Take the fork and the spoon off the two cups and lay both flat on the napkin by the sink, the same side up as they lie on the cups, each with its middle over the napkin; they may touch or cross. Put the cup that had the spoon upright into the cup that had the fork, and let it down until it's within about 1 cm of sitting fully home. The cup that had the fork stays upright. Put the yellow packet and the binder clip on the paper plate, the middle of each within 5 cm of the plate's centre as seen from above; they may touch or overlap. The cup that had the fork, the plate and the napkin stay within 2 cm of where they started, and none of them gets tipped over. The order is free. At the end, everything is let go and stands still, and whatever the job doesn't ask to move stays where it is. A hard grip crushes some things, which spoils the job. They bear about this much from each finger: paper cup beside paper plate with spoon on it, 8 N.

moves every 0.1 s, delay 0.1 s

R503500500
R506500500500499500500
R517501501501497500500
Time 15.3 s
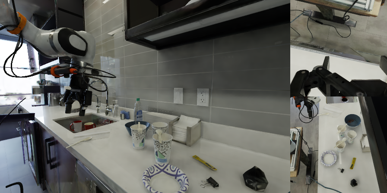C505 R422530382488597481412498547088e388443285

R528501502502495499500
R547502504504492498460
R561502505505490498460
R574503507505488498460
R583503508506487498460
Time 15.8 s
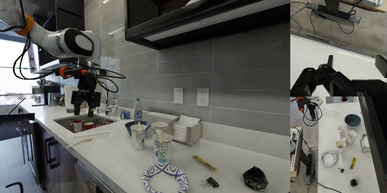C505 R434531382491598484409498541072e390442287

R589503509506485498463
R591504510506484498472
R592504510506484498482
R593505511505484498491
R593506511505484497500
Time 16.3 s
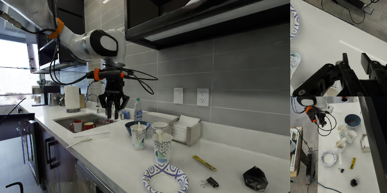C505 R465533385495600492403497524030e398439296

R593507511505484497500
R587510510504486497500
R581512509503488498500
R569514509502491498500
R559515509502493499500
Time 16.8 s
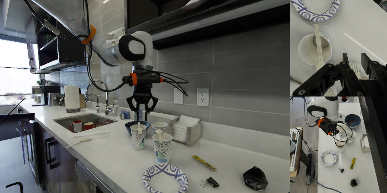C505 R495536387499600499400499509029e411439308

R545514509501495500500
R534513509501496500500
R524510508
R518508507
R513505505
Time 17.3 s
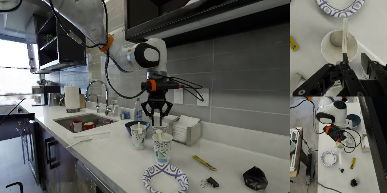C505 R508541389500600498400500504029e419440317

R510502504
R508500503
R506499503
R505499503
R505499503
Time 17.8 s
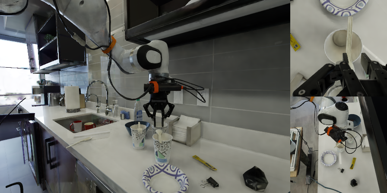C505 R511543389500600498400500503029e421441319

R504500502
R503500501
hold
hold
hold
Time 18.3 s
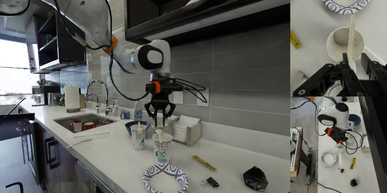C505 R512543390500600500400500503030e422441319

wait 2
R500503500
R500507499500501500500
R500515498
R500522496500502500500
R499529495500503500500
R498533493500503500500
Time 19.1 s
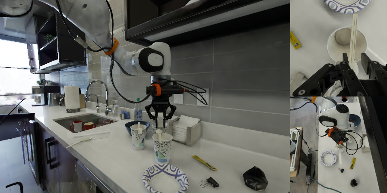C505 R513546390500600500400500503030e423442320

R497530494
R496526495
R496518496
R496512497
R496506497501502500471
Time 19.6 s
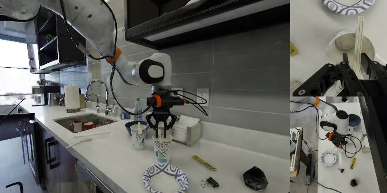C505 R513556389500600499400500505030e425443323

R496503497501501500471
R496501497500501500474
R496501496500501500484
R496501497500501500489
R496501497500501500489
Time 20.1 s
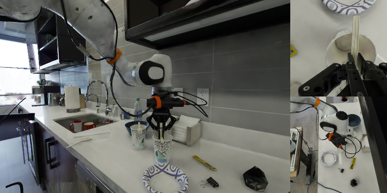C505 R513557389500600500400500505012e425443323

R496501497500501500489
R495501497
R495501497
R496501497
R496501497
R496496497
R497492498
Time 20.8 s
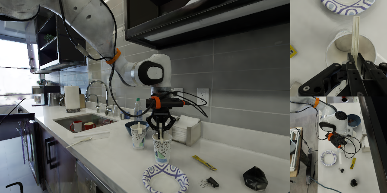C505 R513557389500600501400500506012e425443322

R498483498
R499473499
R500469499
R501469500
R503475501
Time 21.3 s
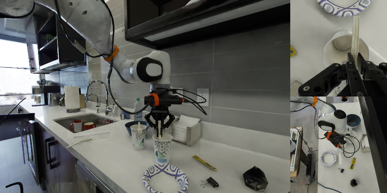C505 R511553388500600501400500506012e423442320

R504483501
R504488501
R505491501
R505492501
R505492501
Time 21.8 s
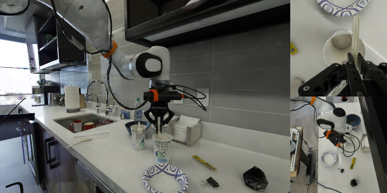C505 R511550388500600502400500506012e422441319

R505492501
R505495501
R504498501
R502501501
R501503501
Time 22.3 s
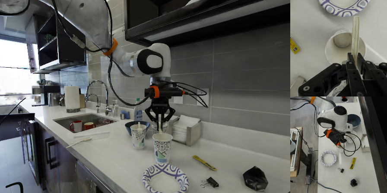C505 R512547388500600500400500506012e422441319

R501504501
R500503501
R500501502
hold
hold
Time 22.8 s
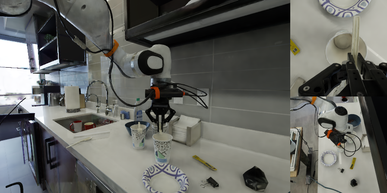C505 R512548388500600499400500506012e422441320

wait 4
R499498500
R498496501
R490493508
R482490514500501500490
R467489524500502500490
R456488531
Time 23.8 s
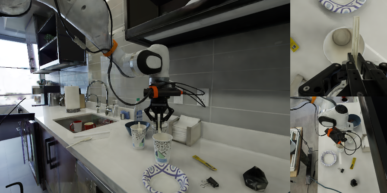C505 R511547390500600500400500507012e422441320

R443491539500503500490
R435495543500504500490
R429500545500504501490
R426504545500504501490
R427506545500504500490
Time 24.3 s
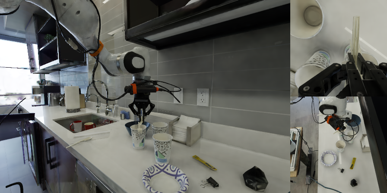C505 R489545410500600500401500511012e418441321

R428508546500505500490
R430510548500505500490
R433513550501505500490
R437518553501505499490
R439522556501505499490
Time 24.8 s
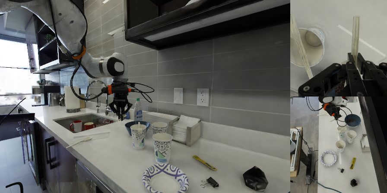C505 R462546427499600499401499515012e414441324

R442530556500505500490
R444536557500504500490
R450545553500504500490
R455551550501504500490
R464554542501503500490
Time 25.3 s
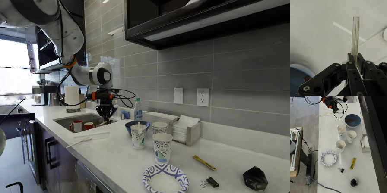C505 R435557447500600499402500521012e414446338

R471554536
R481547528
R487540522
R493529516
R497521512
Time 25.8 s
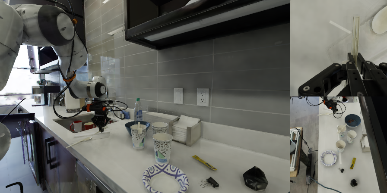C505 R423575457500600499403500523012e415453351

R499513508
R500508506
R501505505501501500518
R501504504501500500518
R501504503501500500518
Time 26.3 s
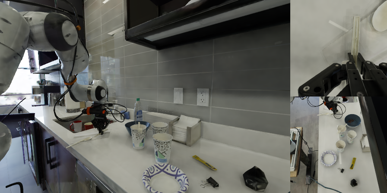C505 R422579459500600499403500523016e416456355

R501504502501500500509
R501504502
R501504502
R501504501
R501503500
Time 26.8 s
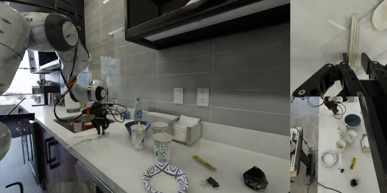C505 R422580460499600500403500523030e416456355

hold
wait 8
R501496499
R502493498
R506482495
R510470493
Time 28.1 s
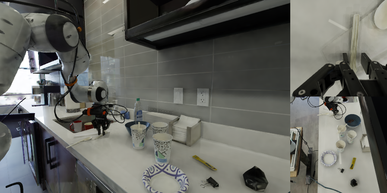C505 R423580460500600500403499524030e416456355

R517453487499497500500
R522440480498495500500
R530428473498493501500
R535422469498491502500
R541424463498489503500
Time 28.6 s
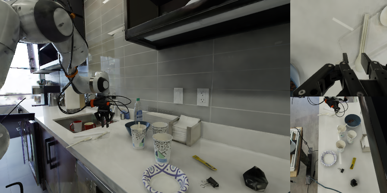C505 R432564457502600501402502521030e416451347

R545429460499487503500
R551442456499486504500
R555453453499486504500
R559469450498486504500
R561481448499486504500
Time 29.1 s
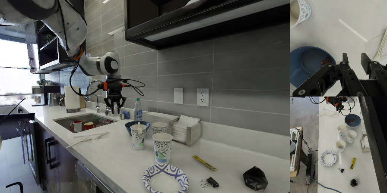C505 R454540444503600501400503507030e416444333

R558494450499487504500
R555502453499488504500
R544508460499490505500
R535511467500492505500
R523513477501494504500
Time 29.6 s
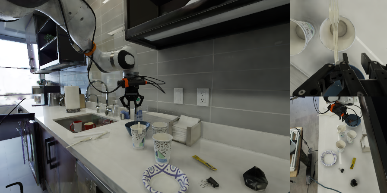C505 R480538427503600499400503495030e418443328

R516514485502495504500
R508513493502496503500
R504512497502497503500
R501509501502497503500
R500507502502498503500
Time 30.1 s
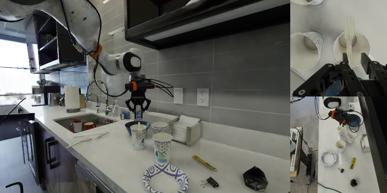C505 R487542420502600498400502492030e420443327

R499505503503498503500
R499504503503498503500
R498503504503498503500
R498502504502498503500
R498502504502498502500
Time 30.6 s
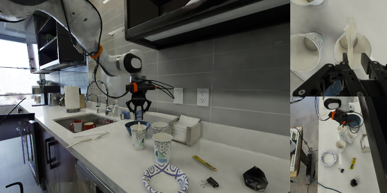C505 R488544420502600498400502491030e420443327

R498502504502498502500
R498502503502499502500
R499502502
R499501501
hold
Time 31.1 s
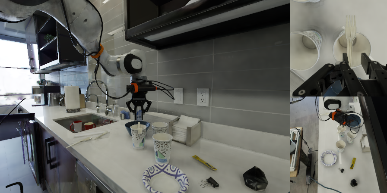C505 R487544421500600500400500490030e420443327

R498500501
R498499501
hold
hold
hold
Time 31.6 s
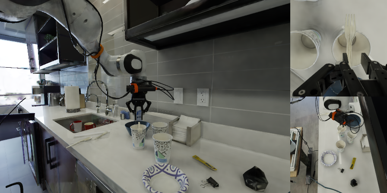C505 R487544421500600500401500490030e421443327

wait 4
R500503500
R501506500
R502513501
R503520501
R503526502
R503530502
R503528502
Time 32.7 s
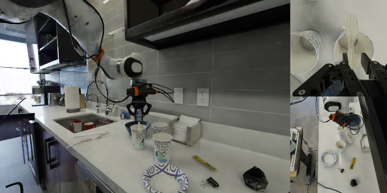C505 R488549421500600500401500490030e421443329

R502524501
R502517501
R501511501
R501506501500500500471
R501503501500500500471
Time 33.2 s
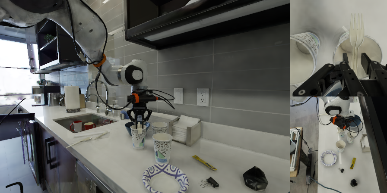C505 R488556421500600500400500490028e423445331

R501502501500500500474
R501502501500500500484
R501502501500500500489
R501502501500500500489
R500502501500500500489
R500502501
R500502501
R500502501
R500501501
R500497500
R500492500
R500483500
R500474500
R499470499
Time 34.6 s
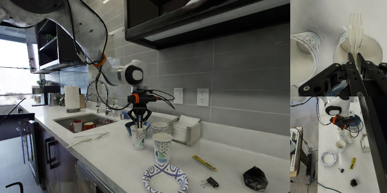C505 R488556422500600501400500490011e423445331

R497468497
R496474495
R495480494
R495486493
R495489493
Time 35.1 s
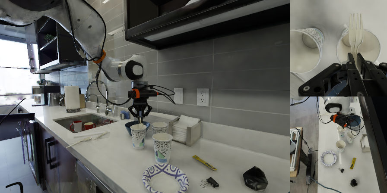C505 R489550423501600502400501490011e423444330

R495489493
R495489493
R496489495
R498492497
R499495498
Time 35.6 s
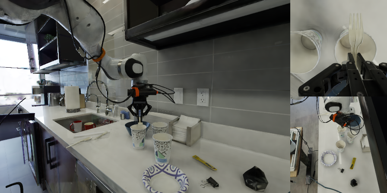C505 R488548422500600500400500490011e422444329

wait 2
R501503500
R501503500
R501503500
R501503500
R501503500
R501503500
R500502501
R500502501
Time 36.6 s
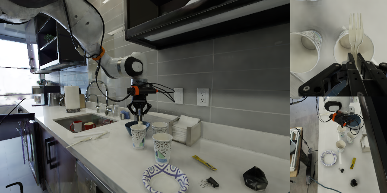C505 R488547421500600500400500490011e421443328

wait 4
R499498502500501500490
R498496503500502500490
R489494507500505500490
R481493512500508500490
R465494520500513500490
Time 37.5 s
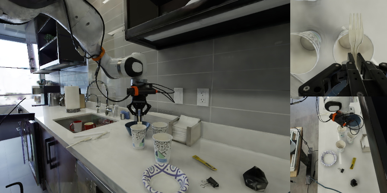C505 R487548422499600500400499492011e421444329

R452495525500517500490
R438500531500521499490
R429505534500524499490
R424511536500527499490
R423517536500528498490
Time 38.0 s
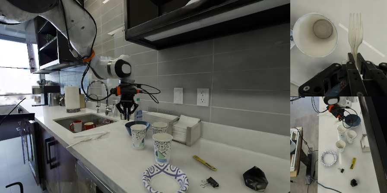C505 R470548432498600500401499511011e419444331

R425522537500528498490
R428525538500528498490
R431529539499528498490
R433532540499528497490
R437535541499525497490
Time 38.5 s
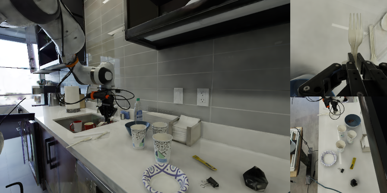C505 R435556446497600500412497548011e414445337

R440538542500522497490
R450539538500517497490
R458539534500514497490
R471536528500509497490
R480532524500506497490
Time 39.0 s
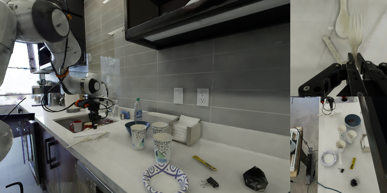C505 R411570457497600500426498567011e412451349

R489524518500503497490
R495518515500502497490
R499511511500501497490
R501506509501501497490
R502503507501500497519
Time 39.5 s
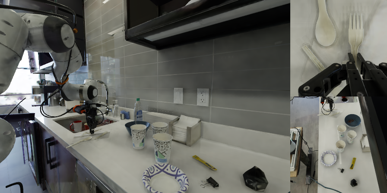C505 R406578462497600499429499570011e412456356

R502502506501500497519
R503501505500500497518
R503501505500500497509
R503502504500500497500
R502502504500500497500
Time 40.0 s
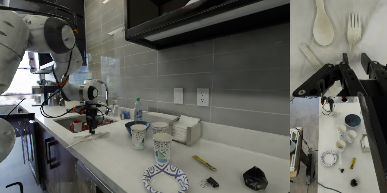C505 R406579462497600500429498570030e412457357

R502502503
R501501502
R502500501
R502500500
R502499499
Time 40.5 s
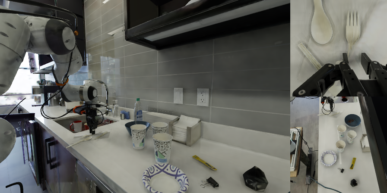C505 R406579463499600500429500570030e411458358

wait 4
R502497498
R504494496
R510485491
R516475486
R527461477500500500526
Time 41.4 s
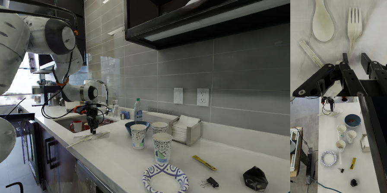C505 R408578464500600500429500571030e412457357

R535449468500499501526
R545441457500498501523
R549437449499498502514
R554439442499498503505
R555444439500498503500
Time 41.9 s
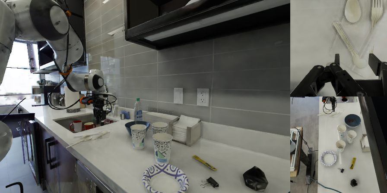C505 R424561456503600500430502572056e413450346

R558453437500498503500
R559461436500497503500
R560471435501497503500
R560479436501497504500
R561487436501497504500
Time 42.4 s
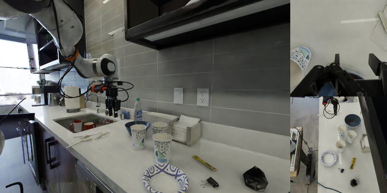C505 R448545439503600499431503572056e413442330

R562491436501497504500
R562496438501497504500
R562499439502497503500
R561502441502497503500
R561503443502497503500
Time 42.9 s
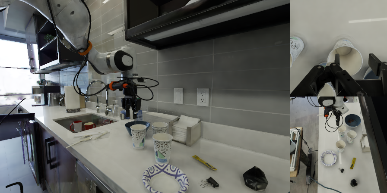C505 R480541415502600498431503572056e415440320

R559506448503497503500
R557509452503497503500
R549513462503497502500
R543516471503497502500
R534516482503497501500
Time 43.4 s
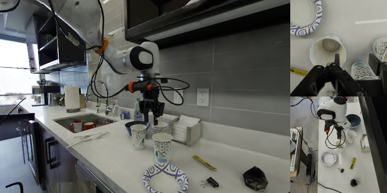C505 R504543394501600497431503572056e419440318

R528516490504497501500
R521513496504497501500
R515510500504497501500
R511507502504497501500
R508505504504497501500
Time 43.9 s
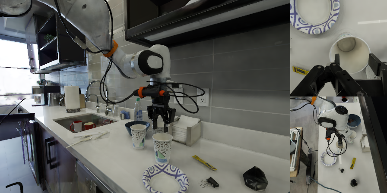C505 R512548387501600497430503572056e422442320

R506503505504497501500
R505502506504498501500
R504502506504498501500
R504502505504498501500
R503502505504498501500
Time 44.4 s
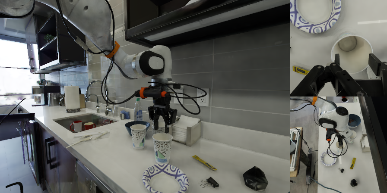C505 R513549387500600497430502571056e423442320

R503502504503498500500
R502501503
R500501503
R499500502
R499500501
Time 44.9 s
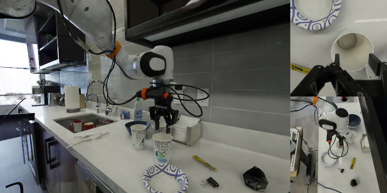C505 R515549388500600500429500570056e424442321

R499499500
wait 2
R499502499
R498505499
R498506499
R498508498
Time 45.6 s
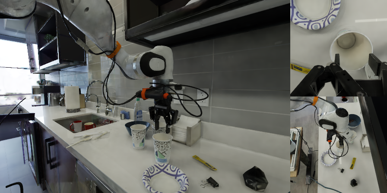C505 R515549389500600500429500570056e424442321

R497511498
R497509497
R496510497
R495510497
R495509497
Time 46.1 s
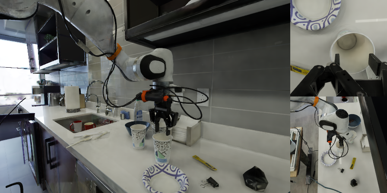C505 R515552388500600500429500570056e425442322

R496509498
R496510498
R497510498
R497512498
R497512498
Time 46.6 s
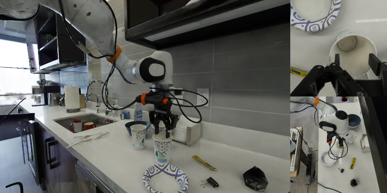C505 R514554388500600500429500570056e425443322

R497512498
R497511499
R497511499
R497510499
R496510498
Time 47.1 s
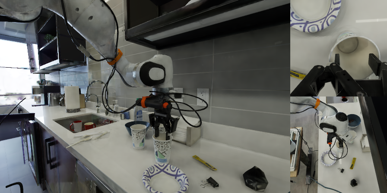C505 R514558388500600500429500570056e426443323

R496511498
R496511498
R497511498
R496512498
R496514498
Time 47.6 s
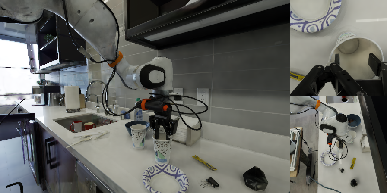C505 R515560388501600500429500570056e427443324

R495516498
R495518498
R500500500500500500500
hold
hold
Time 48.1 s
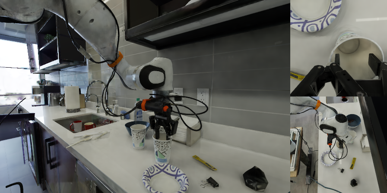C505 R515560388501600501429500570055e427443324

hold
R500497500
R499493501
R498481502
R496470502
R492452503
R488438504
R481428509
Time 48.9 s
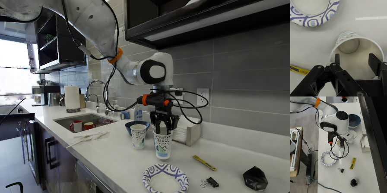C505 R516553391501600502428499570055e425443323

R476425514
R467435524
R461446532497502500500
R455466540496502499500
R453481545496503499500
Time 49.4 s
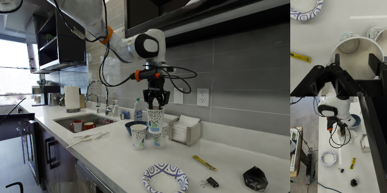C505 R506529401500600505427497568055e419441318

R455495543496503499500
R459503539495503499500
R470507529495503499500
R480508522495503499500
R490507513496503499500
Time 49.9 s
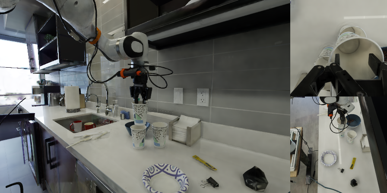C505 R489527419499600504427497568055e417441321

R497504506496503498500
R501502501497503498500
R502500499497503498500
R502499498497503498500
R502499497497503498500
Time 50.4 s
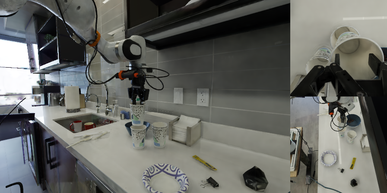C505 R486528422499600504427497568055e418441323

R502500497497503498500
R502500497497503498500
R501500497497502498500
R501500498498502499500
R500500498
R501500498
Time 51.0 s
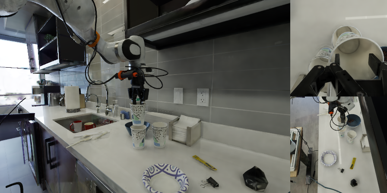C505 R486528422501600502429499570055e418441323

R501500498
hold
hold
hold
hold
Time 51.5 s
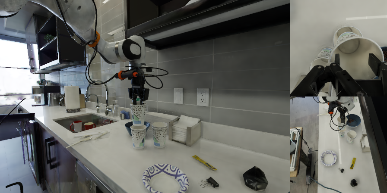C505 R487528421501600501429500571055e418441324

R500502500
R500505500
R500513501
R501520501
R501532501
R501540502
R500547501
R499550500
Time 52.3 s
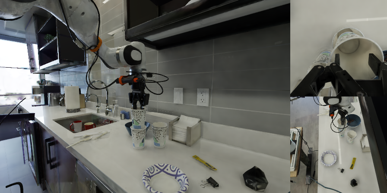C505 R487536422500600499429500571055e419442326

R498546500
R498541499
R498533499
R498526498
R498519498
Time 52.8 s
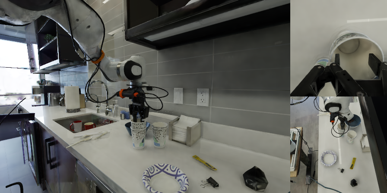C505 R487552422500600499429501571055e422444330

R498514499
R498509499
R498507499
R498505499
R498504499
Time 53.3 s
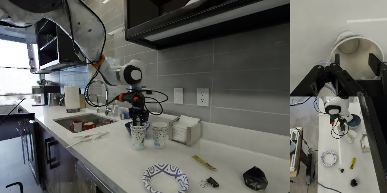C505 R486556421500600499429501571055e423444331

R499503499
R499502500
R498502499
R498500499
R498498498
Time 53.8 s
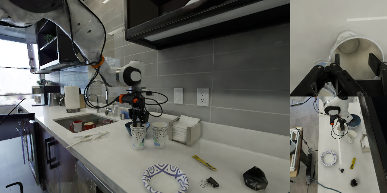C505 R487557421501600500429500571055e422444331

R498498498
R498498498
R498498499
R499498500
hold
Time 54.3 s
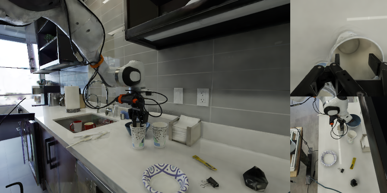C505 R486557421501600501429500571055e422444330

R500499501500500500481
R500500501500500500481
R500500500500500500484
R500500500500500500494
hold
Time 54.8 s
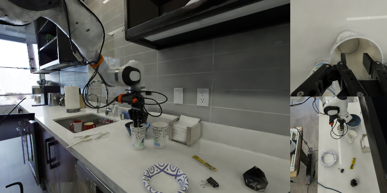C505 R486557421501600501429500571036e422444330

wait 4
R501497499
R502495498
R507487493
R512480488
R522471477499502500524
R529465468499503501524
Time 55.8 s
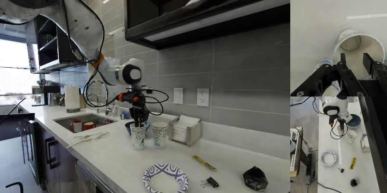C505 R488554420502600502430500571038e421443328

R541465457499505501521
R548467450498507501512
R554475444498510502500
R557482442498512502500
R560490442498514502500
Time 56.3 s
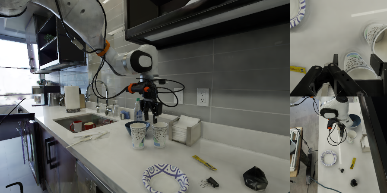C505 R505543403503600502438500579061e421441321

R561495442499515503500
R561500443499515503500
R563503445499515503500
R563512447498515503500
R563518449498515503500
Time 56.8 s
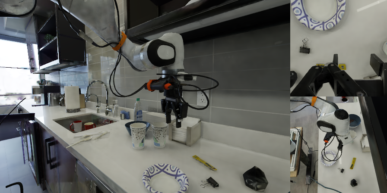C505 R527540379503600502456499590061e425442319

R559531455498514503500
R557541459498514503500
R550551468498511502500
R545557475498509501500
R537556483498506501500
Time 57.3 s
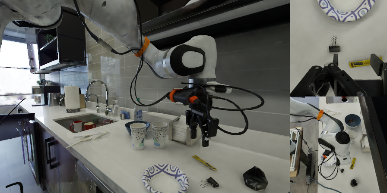C505 R545551360500600502475499597061e436447322

R530552489498504500500
R524541494
R520533497
R517523499
R515517499
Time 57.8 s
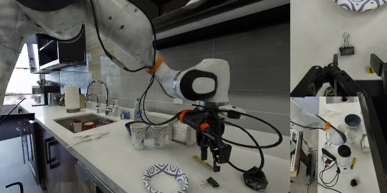C505 R551568355500600500481500598061e446453327

R513511500
R512509500
R511507501
R510505501
R510505502
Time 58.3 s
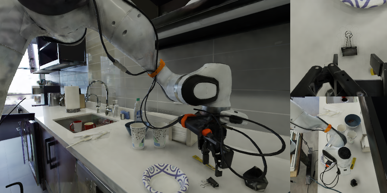C505 R552571355500600500482500598061e448454327

R510505502
R509505501
R507504500
R504502500
hold
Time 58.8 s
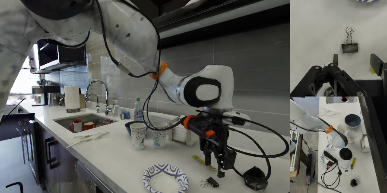C505 R555572355500600500480500598061e449456328

R499499501
R497498501
R497498500
R497498500
R497499499
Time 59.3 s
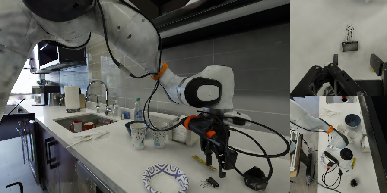C505 R556573355501600500480501598061e450456329

R497499499
R497499499
R497499500
R497499500
R497499500
R497499500
R497499500
R497499500
R497499500
R497499500
R498499500
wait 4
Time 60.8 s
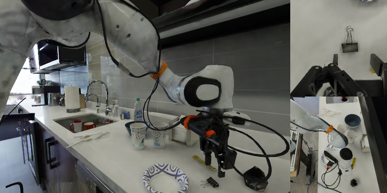C505 R555572355500600500480500598061e449456329

hold
R500503500
R500506500500499500500
R500507500
R500509500500498500500
R502510501
R503510501501497499500
R504511501501497499500
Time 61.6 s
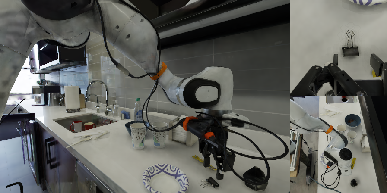C505 R553574355499600499480500598061e449456329

R505513501501496499500
R507512502501497498500
R508514502501497498500
R508515501500497498500
R509515501500497498500
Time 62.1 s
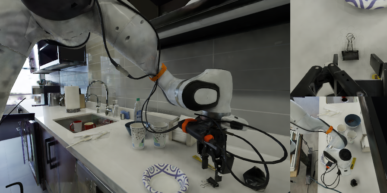C505 R552576355498600500477500597061e449456329

R509516501500497498500
R509516501501496497500
R510515501501497497500
R509515500501497498500
R509516500501497498500
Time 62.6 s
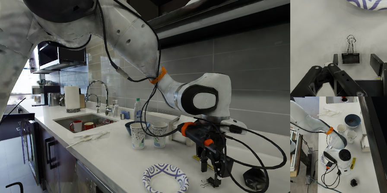C505 R551578355498600499475500597061e450457330

R509514500501497498500
R510514501501497498500
R510513501501498498500
R510513501
R510513501
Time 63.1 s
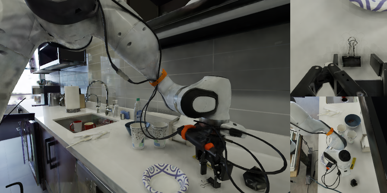C505 R551581355498600500474500596061e451457330

R510513501
R510513501
R510513501
R510513500
R510513500
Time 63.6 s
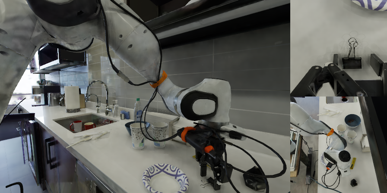C505 R551583355498600500474500597061e452458330

R510513500
R510513501
R510513501
R510514501
R500500500500500500500
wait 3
R500500500500500500460
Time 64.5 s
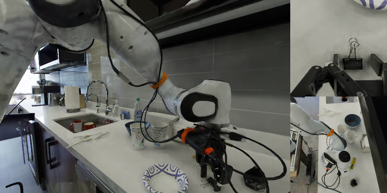C505 R551584355498600500474500597061e452458330

R500500500500500500460
R500501500500500500460
R499503500500500500460
R499504499500500500462
R499504499500500500467
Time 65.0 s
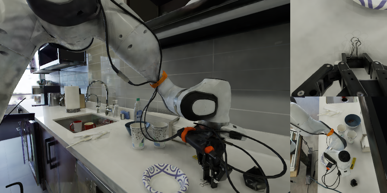C505 R551583355498600500474499597034e452458330

R499504499499500500467
R499504499499500500467
R499504499
R499504499
R499504499
R499504499
R499498499
R499491499
R499479499
R500466499
R501468498
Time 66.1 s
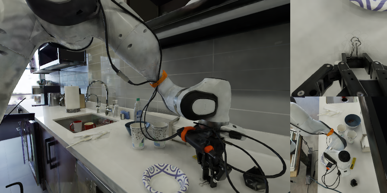C505 R551582355498600500474499596034e451457330

R503473498
R504483497
R504491497
R504495496
R504495496
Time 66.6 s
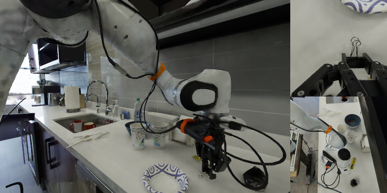C505 R550575356498600501473498596034e449455328

R504495497
R504495498
R503495499
R502497500
R501498501
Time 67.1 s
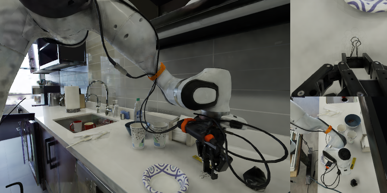C505 R551574354498600500474500597034e449455328

hold
hold
hold
hold
hold
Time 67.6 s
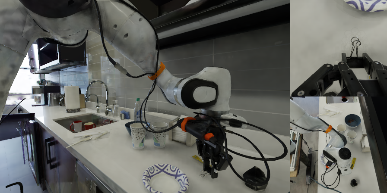C505 R551574355498600499474500597034e448455328

hold
R500500500500501500490
R499499500500503500490
R495496500500509500490
R491493499500513500490
R484489499500521500490
R478487498501526500490
R470487497501532500490
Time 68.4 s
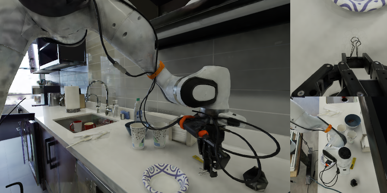C505 R550572355498600499489501599034e447454328

R464487496501536499490
R459490495501539499490
R458492495501540499490
R458495496501541498490
R459498496501541497490
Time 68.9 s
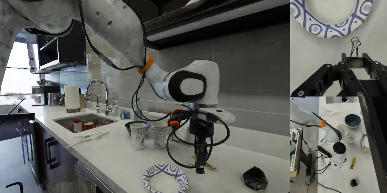C505 R539569353497600499536502593034e439448325

R459501496501540496490
R459504496501539496490
R461508496502535496490
R463511497502530497490
R468515497502523497490
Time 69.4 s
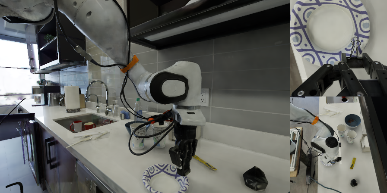C505 R526570351498600498576503565034e431444320

R473517497502517497490
R480518498502511497490
R486518499502506497490
R491514500502503497490
R495511501502501497490
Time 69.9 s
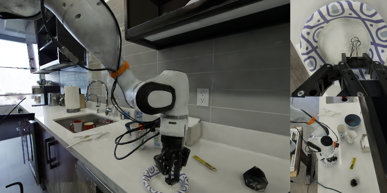C505 R518577350498600498587503550034e428443318

R498507501502501497490
R500505502502501498490
R501504502502501498514
R501504502502501498512
R501504503502501498512
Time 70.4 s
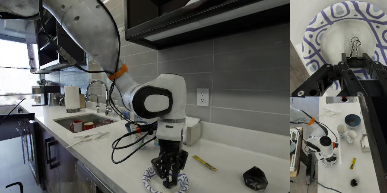C505 R516579350498600498587502549037e428443318

R502504503502501498506
R502503503502501498500
R502503503502501498500
R502503503502501498500
R501503503
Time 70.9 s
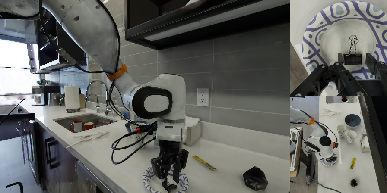C505 R516579350499600499587501549046e428443318

R500502502
R500501502
hold
hold
hold
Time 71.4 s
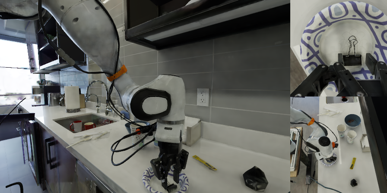C505 R516580350500600500588500548046e428443318

R501498501
R502495502
R507486505
R512477509
R523469517500499500513
R530464524500499501513
R542465533499500502510
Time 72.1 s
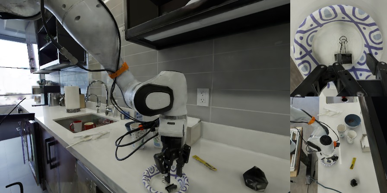C505 R521575354502600501587498549053e428443318

R552470539
R562483545498501503500
R568495549497500503500
R568507547496500503500
R566514544496499503500
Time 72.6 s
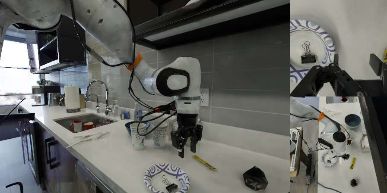C505 R536564367503600504588496548059e434446325

R557518536497499503500
R550519528497499503500
R538518519498499503500
R529516514498499503500
R520512508499499503500
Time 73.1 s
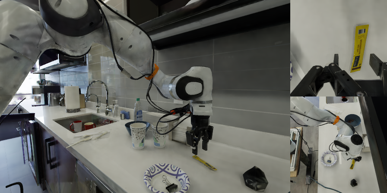C505 R555570383503600501588497548059e449460339

R514509505499499503500
R509505502
R506503501
R503500500
R502499499
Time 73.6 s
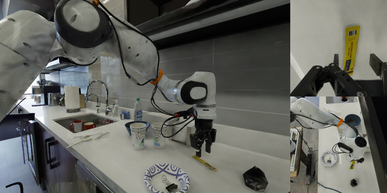C505 R559574385502600501588498548059e453466342

R501499498
R501499498
R500499497
R501499498
R501499498
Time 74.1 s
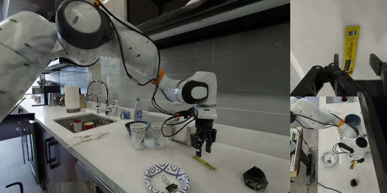C505 R559574385501600501588499548059e454466342

hold
hold
hold
hold
hold
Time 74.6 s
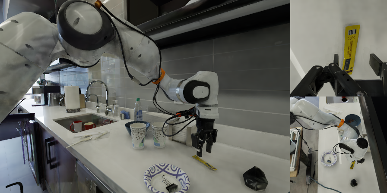C505 R560574385500600500587500549059e455467342

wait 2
R500503500
R500506499500501499500
R500507499
R500509500500502499500
R501510500500503499500
R501509500500503499500
R502509501501504498500
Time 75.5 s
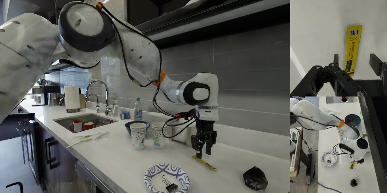C505 R559576384499600500587501549059e455468343

R503510501501505498500
R503509501501505498500
R503510500500505498500
R503510500500505498500
R503509501500505497500
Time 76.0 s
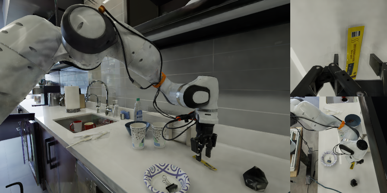C505 R559579384498600500588502548059e456469343

R504509501501506497500
R503510501501506497500
R502509501501505498500
R502508500500505498500
R502507500500504498500
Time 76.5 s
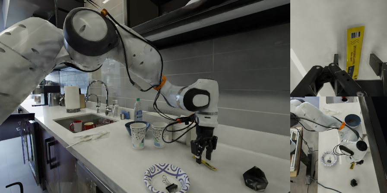C505 R559582384498600500589502545059e457470344

R503506501501504497500
R503506501501504497500
R502507501501504498500
R501507500500503498500
R501508500500503498500
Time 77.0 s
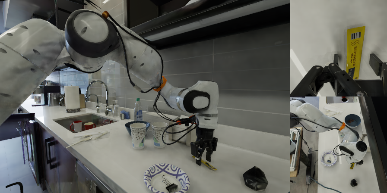C505 R559584384498600500589502545059e457471344

R501509500500503498500
R501511500500503498500
R501512500500503498500
R501513500500503498500
R501515500500503498500
R501516500500503498500
R501518500500503498500
R500519500500503498500
R500521500500503498500
R499522500500503499500
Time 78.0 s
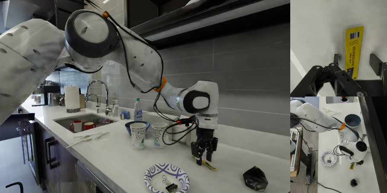C505 R560584385499600500589501545059e457471344

R500500500500500500500
hold
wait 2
R500500500500500500460
R500500500500500500460
R499501499500500500460
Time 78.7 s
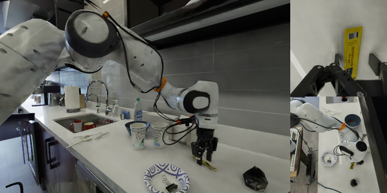C505 R560583385500600500589500545056e457471344

R499502499500500500460
R498504498500500500464
R498504498500500500473
R498504499499500500474
R498504499499500500474
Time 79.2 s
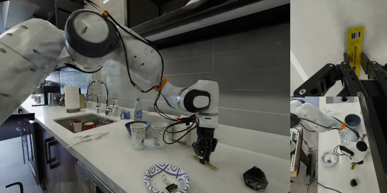C505 R560583385499600501589500545027e457471344

R498504499
R498504499
R498504499
R498504499
R498498499
R498491499
R498479499
R498466499
R498467499
R499470498
R499477497
R500483496
R500487496
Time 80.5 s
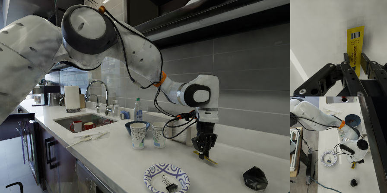C505 R560577386499600501589501545026e456469343

R500487496
R500488497
R500490498
R499493499
R499498500
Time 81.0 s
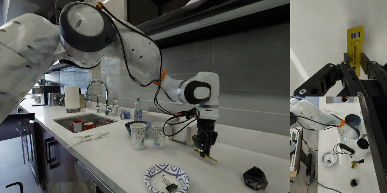C505 R560574385499600500589500546026e455468342

hold
R499503500
R499503499
R500503499
R501502499
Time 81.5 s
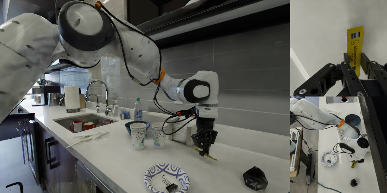C505 R560574385499600500589501545026e455467343

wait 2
R501501501
R501501501
R501501501
R502501501
R502501501
R502501501
R502501501
R502501501
R500499500
R499496499
R492491495
R485485490
R470478481
R458473473
R442472464
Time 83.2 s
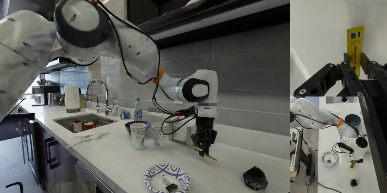C505 R558572382500600499589501545026e452464341

R430474458
R421481454
R415487452
R416496454503500500490
R419501457503500499490
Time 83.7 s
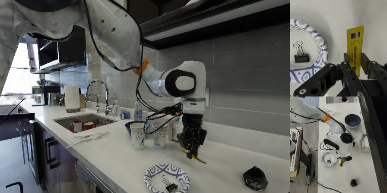C505 R541566369500600497589501545026e439450331

R430507463503500499490
R440510469503501499490
R455511478503501499490
R468511484
R480508490
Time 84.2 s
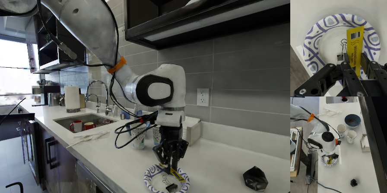C505 R517572354499600499589501546026e425442316

R488506493
R494502495
R497499496
R499497497501501499514
R500496498501501499512
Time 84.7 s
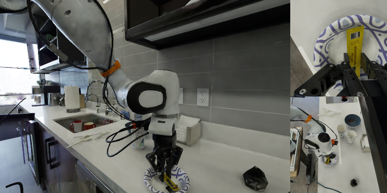C505 R512576352500600499589501546026e424441314

R501495498501501499512
R501494498501501499505
R501494498
R501494498
R501495498
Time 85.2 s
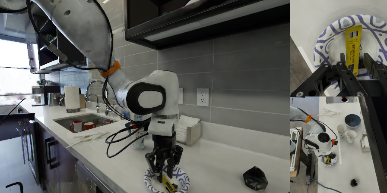C505 R512576352500600500589500545038e424441314

R500496498
R499497499
hold
hold
hold
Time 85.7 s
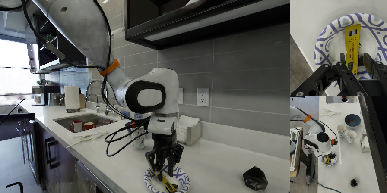C505 R512575352501600501589499545038e423441313

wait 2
R501498500
R501495500
R500483499
R498472498
R495456495500500501540
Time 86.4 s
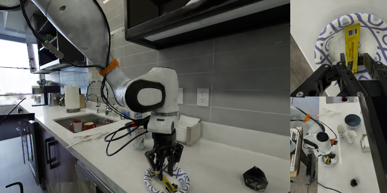C505 R512574352501600500589499545038e423441312

R492444492500500501540
R490438489500500501540
R488437488500500501539
R487447489500500501530
R488458490500500501521
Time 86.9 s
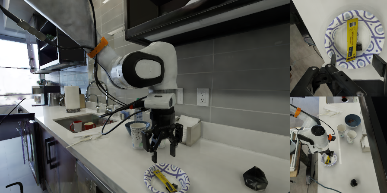C505 R511557349502600500589498545067e413439302

R490473493500500502512
R493484496
R496493498
R497497500
R498499501
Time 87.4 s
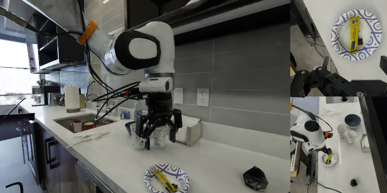C505 R508546346502600502590498545089e405439294

hold
hold
hold
hold
R502498501
R503499501
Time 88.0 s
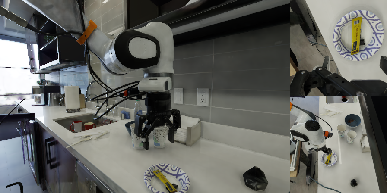C505 R507546346501600501589499545089e405439295

R503500501
R502501501
R501502501
hold
hold
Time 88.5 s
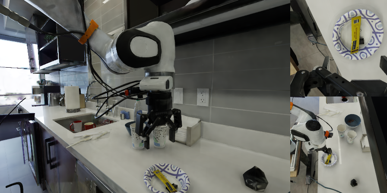C505 R507546346500600500589500545089e406439295

hold
hold
hold
hold
hold
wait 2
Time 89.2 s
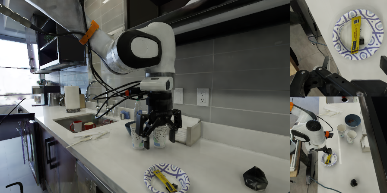C505 R507546346500600500589500545089e406439296

hold
hold
hold
hold
hold
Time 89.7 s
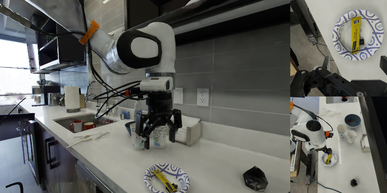C505 R507546346500600500590500545089e406439296

hold
hold
hold
hold
hold
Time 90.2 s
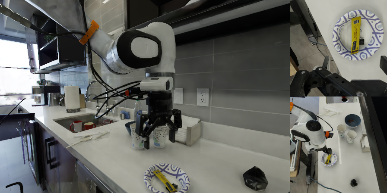C505 R507546346500600500590500545089e406439296

done
